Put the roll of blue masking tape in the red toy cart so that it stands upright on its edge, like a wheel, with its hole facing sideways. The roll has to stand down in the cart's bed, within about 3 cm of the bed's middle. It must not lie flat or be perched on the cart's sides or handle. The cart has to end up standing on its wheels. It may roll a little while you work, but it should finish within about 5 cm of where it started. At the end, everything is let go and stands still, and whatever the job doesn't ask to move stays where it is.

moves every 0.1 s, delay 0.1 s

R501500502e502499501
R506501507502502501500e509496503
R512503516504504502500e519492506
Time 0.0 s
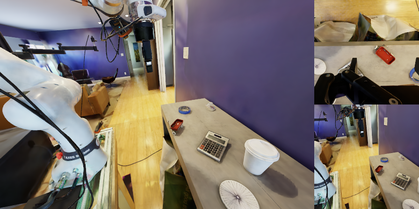C526 R489520368501600493488507599088e379451324

R521505528506507504500e532487511
R532506540509510506500e547482516
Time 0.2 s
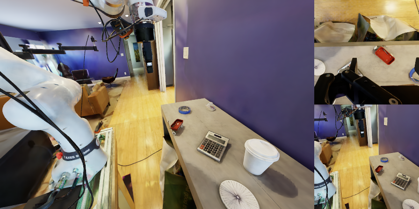C526 R490521370501600495490506599088e380450325

R541509551511513508500e562480520
R550514559512516510500e576481525
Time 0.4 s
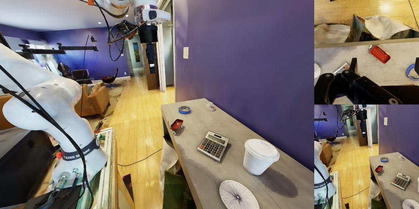C526 R493522375498600499494501600088e385448326

R557520565513519512500e587484528
R563527570514521513500e596490530
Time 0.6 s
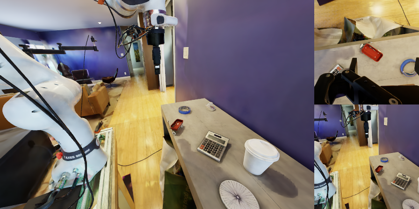C526 R499524382494600506502495600088e394446329

R568535572514524515500e603498532
R571542573514526517500e607508533
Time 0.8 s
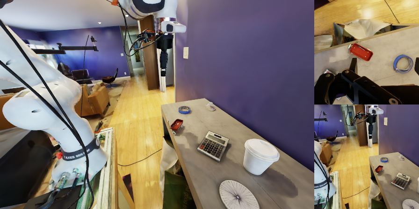C526 R507529392489598514512488598088e406444333

R573549573514528519500e610518533
R574556572514529520500e609529531
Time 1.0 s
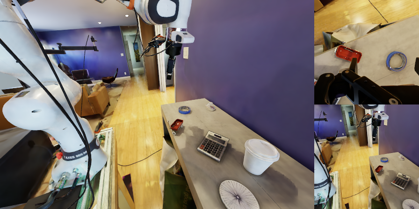C526 R516535402484596522526482595088e420445337

R573563569513530520500e607540529
R571569564512531521500e601549526
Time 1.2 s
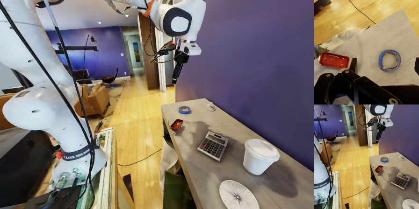C526 R525544411478592531541480589088e435448341

R567572559512531522500e594557523
R563573553511531522500e586563520
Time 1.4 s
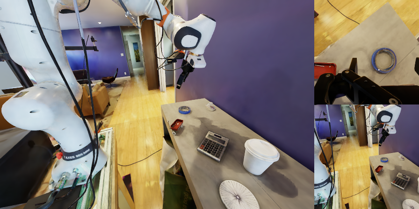C526 R534556419474588540556480580088e449454345

R558573546510530521500e576566517
R552571540508529520500e565567513
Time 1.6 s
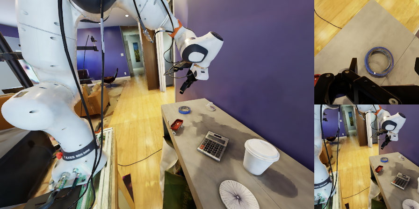C526 R541568426472583548569483570088e461462348

R546566534507527518500e555564510
R539558529506524516500e545560508
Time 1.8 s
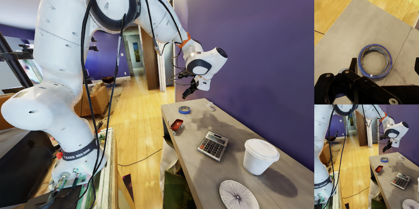C526 R547580430471579554580489559088e470471350

R533548524506521514500e535552506
R527535520505517511500e526542504
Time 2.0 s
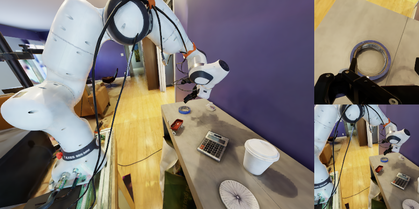C526 R551588433471576558585493552088e475478351

R522521516504513508500e517530502
R517507512503509504500e510518500
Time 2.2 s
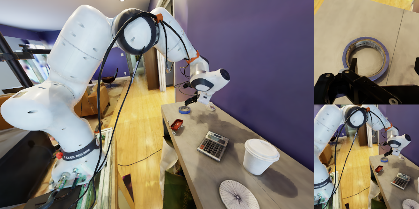C526 R554597435471573562590499544088e480485352

R514498510503506502500
R511493508502504501500
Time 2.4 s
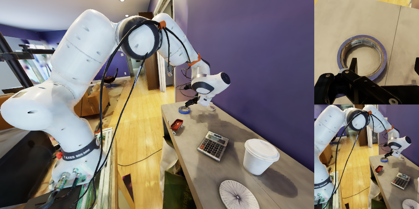C526 R555599436472572563591500541088e481488353

R509492507502504501500
R507494506502503501500
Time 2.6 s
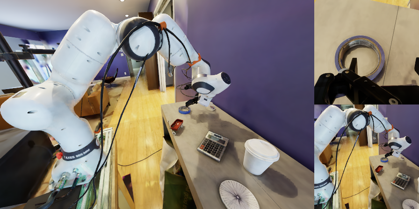C526 R556599436472572564591500540088e481488352

R506495505502503501500
R505497504502503501500
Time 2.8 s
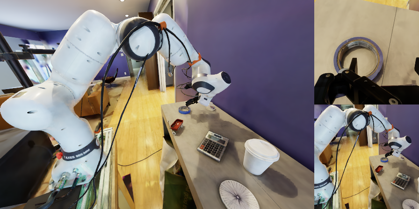C526 R557598437472572564592500540088e481488352

R504498503
R502500502
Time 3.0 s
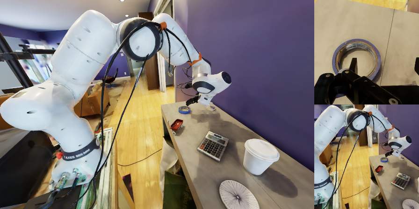C526 R557597437473571565592500538088e482489352

hold
hold
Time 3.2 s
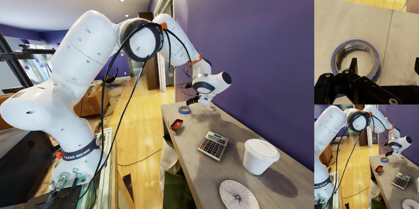C526 R558597437473570566593500538088e482489352

hold
hold
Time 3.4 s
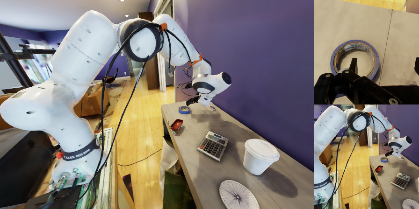C526 R558598438473570566593500537088e482489352

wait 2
R498499491499499500462
R495499483499499500462
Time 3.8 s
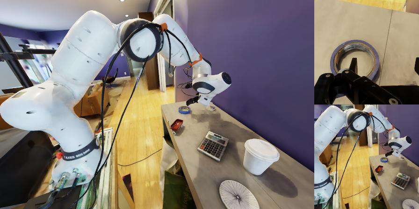C526 R558598438473570566593500537086e482489352

R492508492499499500460
R488515500499499500465
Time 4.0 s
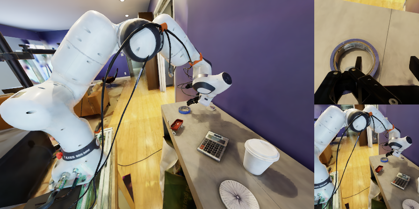C526 R558598437474570566593500537075e482489352

R485520508499498500474
R487517509500498499483
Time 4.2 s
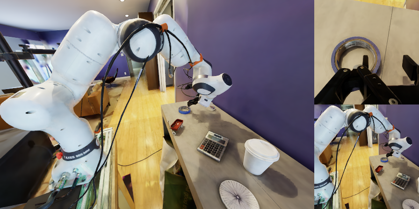C526 R557599437473570566593501537052e482489351

R490517509500499499488
R492515508
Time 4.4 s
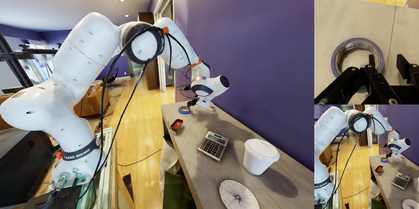C526 R556602439473570566593502537039e483491352

R493513507
R494512506
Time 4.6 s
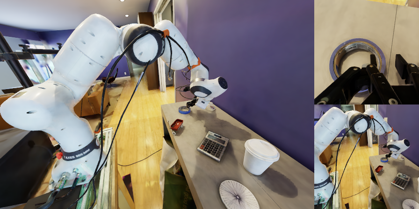C526 R555604440473570566593502536035e483491353

R494511505500498498500
R495510505500498498500
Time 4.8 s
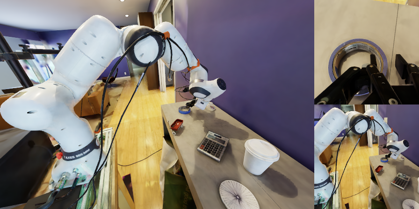C526 R554606441473570566593502536035e483492354

R496510505500498498500
R496509506500498498500
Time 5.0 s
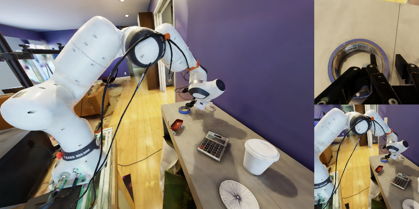C526 R554607441473570566593502536035e483493354

R497508505500498498500
R499505504501498498500
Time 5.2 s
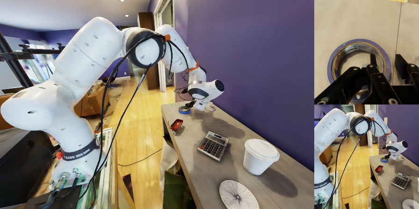C526 R553608442473570566593502536035e483493354

R500503502501498498500
R500502501501498498500
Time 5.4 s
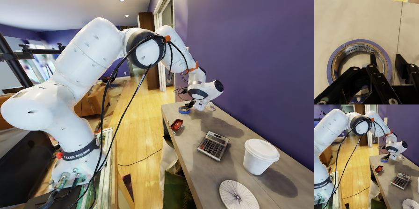C526 R553609443473570566593502536035e483494355

R500502501500498498500
R500501501500498498500
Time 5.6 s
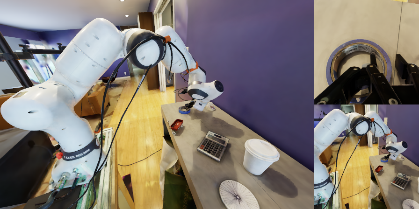C526 R553609443473570566593502536035e483494355

R500501500500498498472
R500502500500499498472
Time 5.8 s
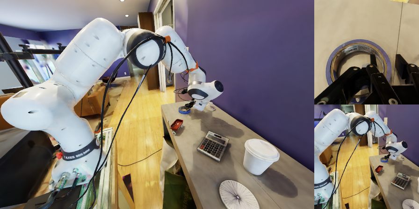C526 R553609443473570566593502537035e483494355

R500502499500499499475
R500502499500500500485
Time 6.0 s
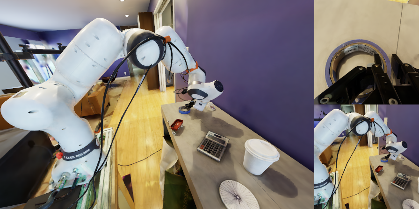C526 R553609443473570566593500538019e483494355

R500501499499500500494
R499501499499500500494
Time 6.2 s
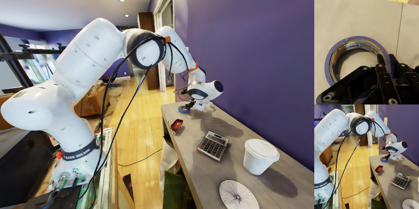C526 R553609443473570566593500538014e483494355

R499501499499500500494
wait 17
R499489498496499498490
R498477496493498495490
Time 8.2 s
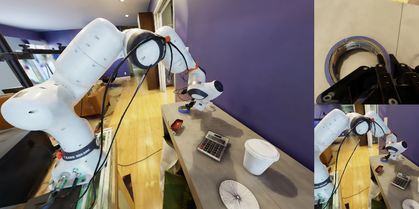C526 R553609443473571566593500538014e483494355

R497465493487495490490
R493456488482494487490
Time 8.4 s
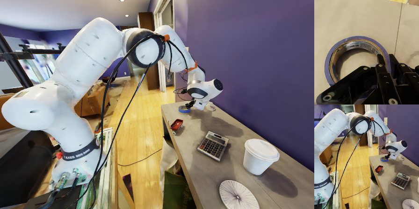C526 R554608444475573564592498539014e482493357

R487453481478493485490
R481454475477493484490
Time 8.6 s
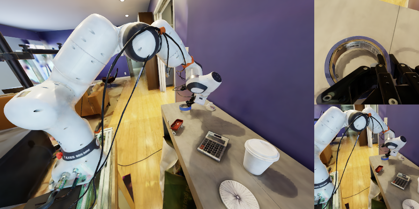C526 R555604444477577560591495542013e480490358

R477459468476493484490
R475463462476493484490
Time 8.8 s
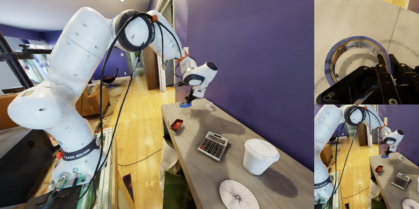C526 R554596443483586548588491547013e473481361

R473468458476494484490
R471471456477494484490
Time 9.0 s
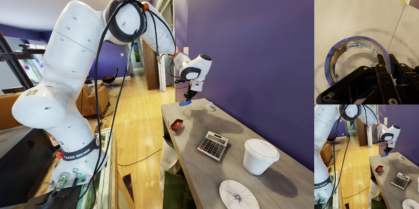C526 R552591439489592538585489552013e468475363

R470474454477494484490
R468477452478493484490
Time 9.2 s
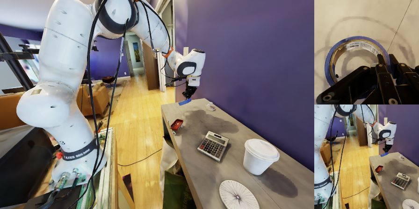C526 R550587435496596527582488556013e462469363

R468480451478493483490
R467482451479493483490
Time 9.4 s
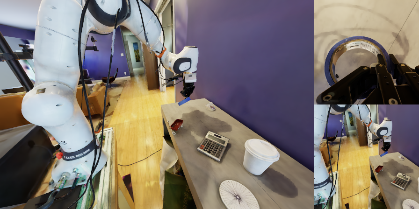C526 R548584430504599516578487561013e456464363

R467485452479493483490
R466487452480493483490
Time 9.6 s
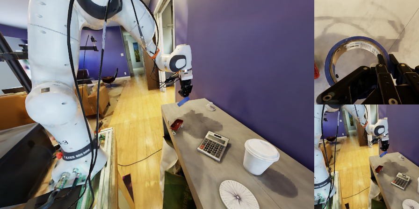C526 R545582424512599505575488565013e450460362

R466490453480493483490
R466492453480493483490
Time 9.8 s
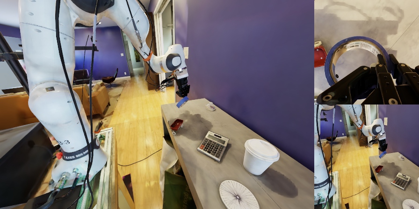C526 R542581418521598494571489570013e445457361

R467495454481492483490
R468496455481492484490
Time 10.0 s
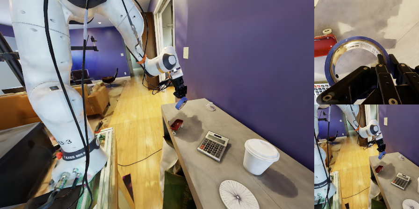C526 R538580412530594484567491573013e441455360

R470498458483493485490
R473498461484494487490
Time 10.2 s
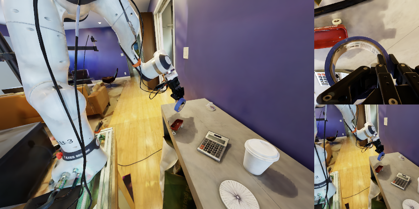C526 R534580407539589477563492577013e438453358

R477497465486495488490
R484495473490497491490
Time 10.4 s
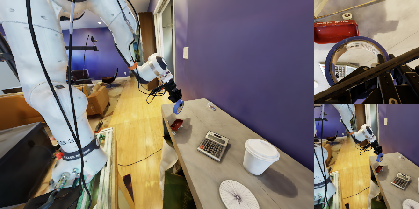C526 R531581403545585472560494580013e436452357

R487494476492497492490
R490493478492497493490
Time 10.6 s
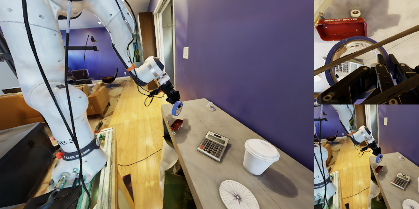C526 R529582400549582469559496581013e435451357

R491494479492497493490
R491494480493497493490
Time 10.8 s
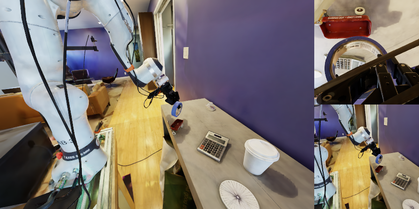C526 R528582398551579467558497582013e435451357

R491494482493497494490
R492494482493498494490
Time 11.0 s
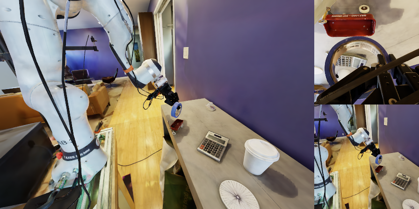C526 R527583397553578466557498582013e434451357

R492494482493498494490
R494493485495498494490
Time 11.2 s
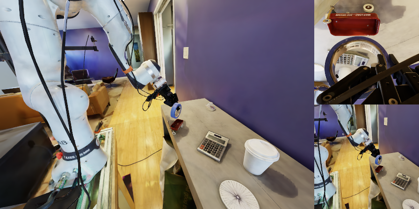C526 R526583395555575463556499583013e434451357

R495493487496498495490
R496492489497498496490
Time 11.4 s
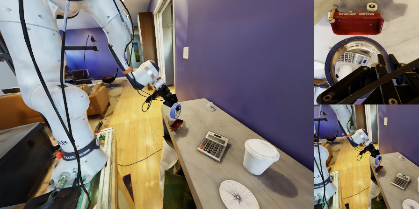C526 R526583394556574462556500583013e434451357

R497491491498499497490
R498491491498499497490
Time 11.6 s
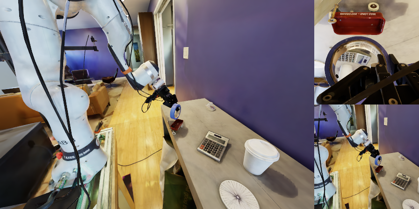C526 R525584394557573462555500583013e434451357

R498491492498499497490
R497492493
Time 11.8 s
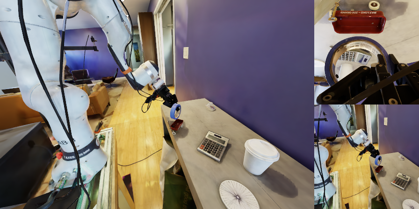C526 R526583393558572462555500583013e434451357

R497495496
R497497498
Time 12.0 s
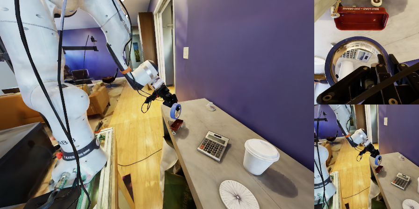C526 R525582392559571461555500584013e433450355

hold
hold
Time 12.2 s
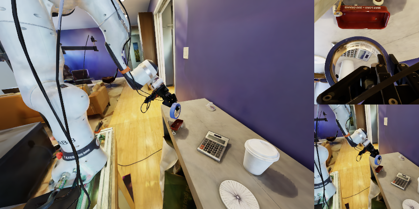C526 R525581392559571461555500584013e432450354

R501502500
R502502500
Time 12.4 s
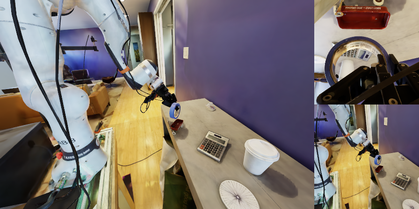C526 R524581392559571461554500584013e432450354

R502502500
R502502500
R502502501
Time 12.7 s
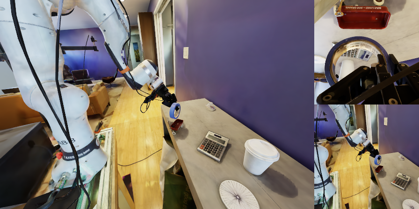C526 R524581392559571461555500584013e432450354

R502501501
R502501502
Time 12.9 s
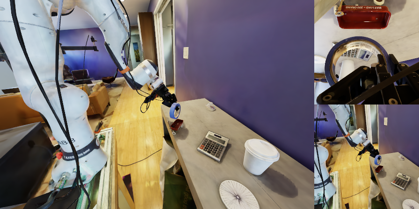C526 R525581392559571461555500584013e432450354

R502501502
R504509501
R506516501
R507520502
R508522504
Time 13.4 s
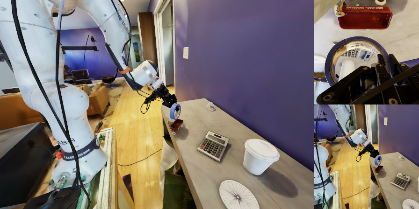C526 R525582391559570460555501584013e433450355

R508520505
R507518506
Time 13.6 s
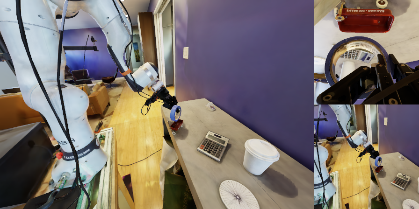C526 R525585390559570460555501584013e434451357

R507515506
R507514506
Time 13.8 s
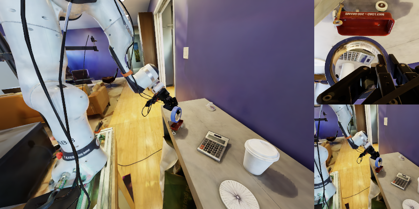C526 R526587390559570460555502584013e435452359

R507513505
R506512505
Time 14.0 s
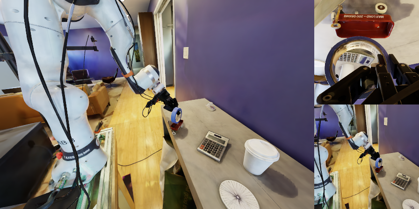C526 R526589391559570460555502584013e436453360

R505510505
R504507505
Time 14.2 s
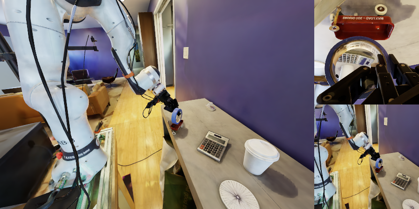C526 R527590390559570460555502584013e437453361

R504505505
R503504505
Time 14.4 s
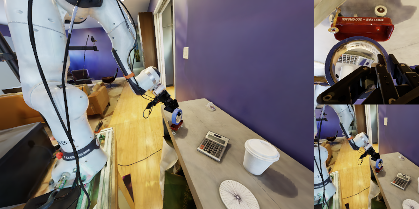C526 R527590390559570460555502583013e437454362

R503503505
R503504505
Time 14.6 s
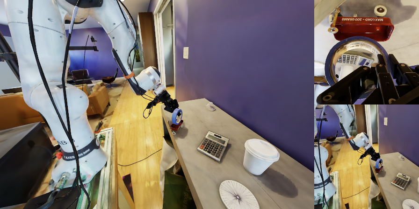C526 R527591391559570460555502584013e437454362

R503503504
R502502502
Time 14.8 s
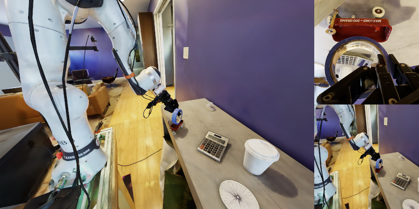C526 R527591391559571461555501584013e437454362

R501501501
hold
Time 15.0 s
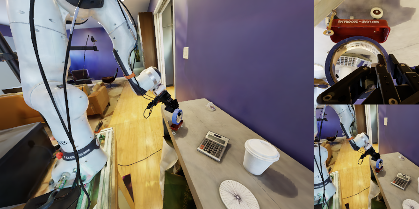C526 R528591392559571461555500584013e438454362

hold
hold
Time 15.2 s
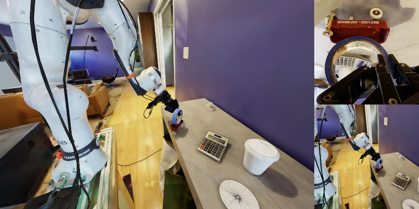C526 R528591392559571461555500584013e438454362

R501504499
R501507498
R502510498
R502511498
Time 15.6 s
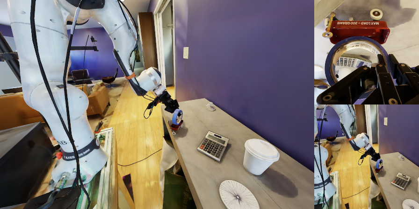C526 R528592392559571461554500584013e438455363

R502511499
R501511500
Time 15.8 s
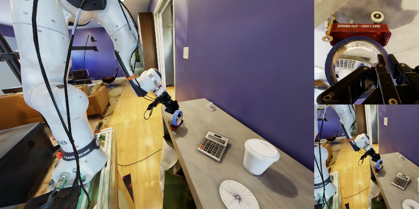C526 R528594391559571461554500584013e439455364

R500509501
R500506501
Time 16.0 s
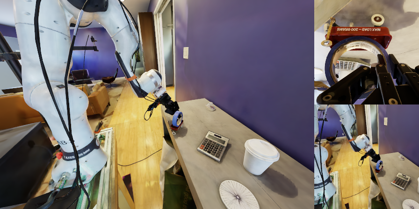C526 R528596391559571461555500584013e439456365

R500503501
hold
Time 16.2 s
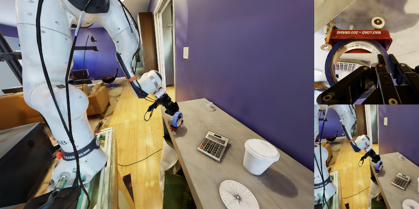C526 R528597391559571461555500584013e440457366

hold
hold
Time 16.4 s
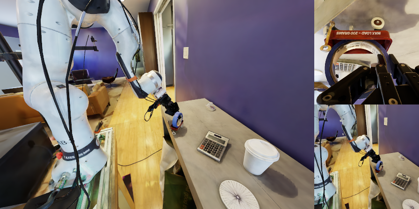C526 R528597391559571461555500584013e440457366

R500500501500500500536
R500500500500500500537
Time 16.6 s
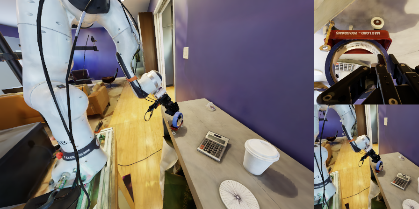C526 R528597392559571461555500584013e440457366

R500500500500500500535
R499500500500500500526
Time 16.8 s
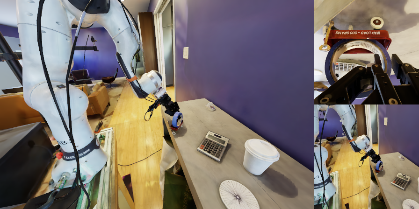C526 R528597392559571461555500584023e440457366

R499500500500500500518
R499500500500500500509
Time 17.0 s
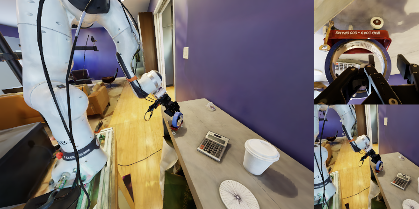C526 R528597392559571461555500584045e440457366

hold
hold
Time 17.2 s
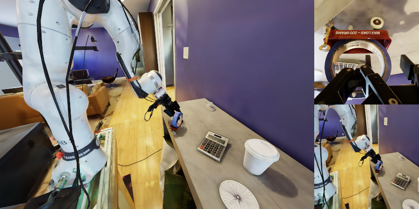C526 R528597392559571461555500584050e440457366

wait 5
R487496508
R476492515
R470489518
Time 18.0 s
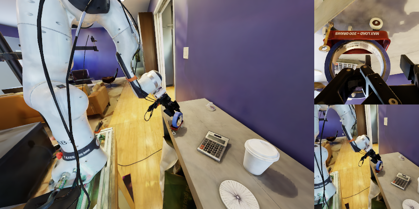C526 R527597393559571462554500584050e440457366

R467466515
R467444510
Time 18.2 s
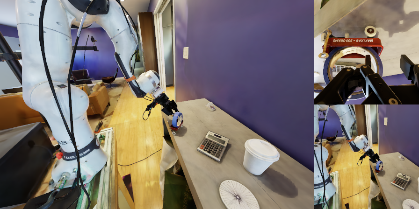C526 R525597396560571463553499585050e439457367

R475448502
R481461495
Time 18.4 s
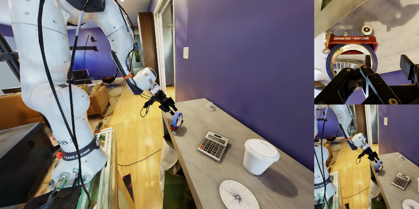C526 R521590401561570463553498585050e435454364

R486478488498502503500
R489490486497502503500
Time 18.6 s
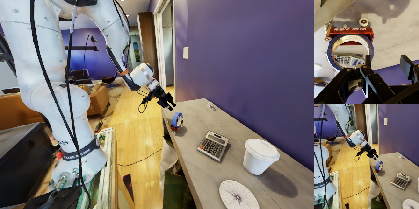C526 R519585402561570464553497585050e432452360

R492496490498501503500
R496498496
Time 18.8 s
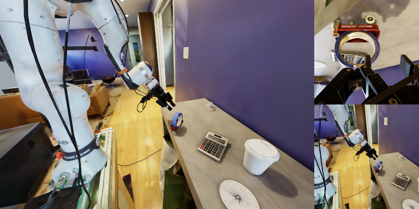C526 R518583400560571462554499584050e431451358

hold
hold
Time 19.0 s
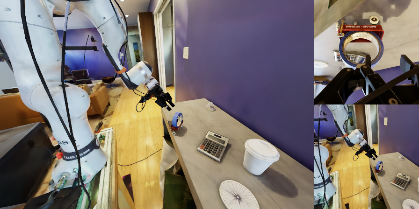C526 R516583399559571462554500584050e431450357

R502500501
R502500501
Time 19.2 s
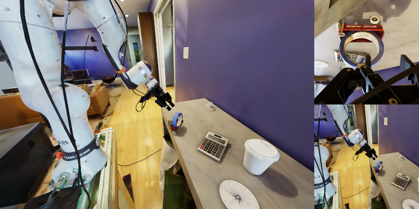C526 R516583399559571462554501584050e431450356

R502500501
R502500501
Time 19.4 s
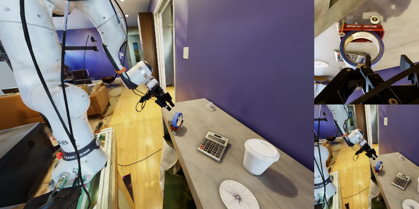C526 R516583399559571462554501584050e431450356

R502500502
R502500502
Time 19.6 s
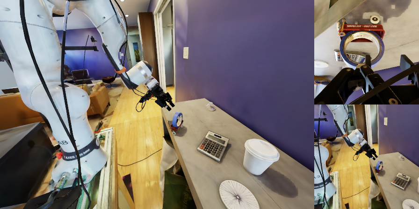C526 R516583399559571461554501584050e431450356

R502500502
R502500502
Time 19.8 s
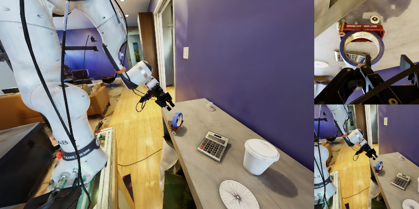C526 R516583399559571461554501584050e431450356

R501500502
hold
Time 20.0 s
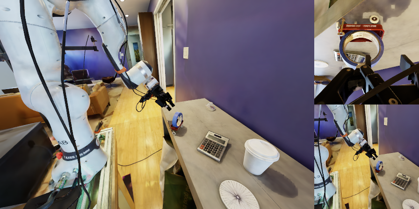C526 R516583399559571462554500584050e431450356

hold
hold
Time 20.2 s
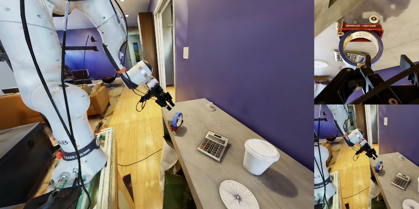C526 R516582399559571462554500584050e431450356

hold
hold
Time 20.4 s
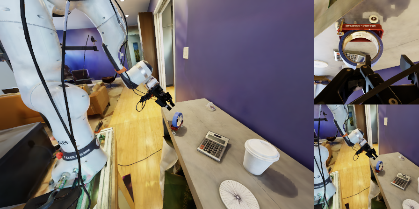C526 R516582399559571462554500584050e431450356

hold
hold
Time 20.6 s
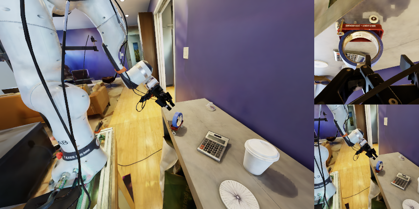C526 R516582399559571462554500584050e431450356

done
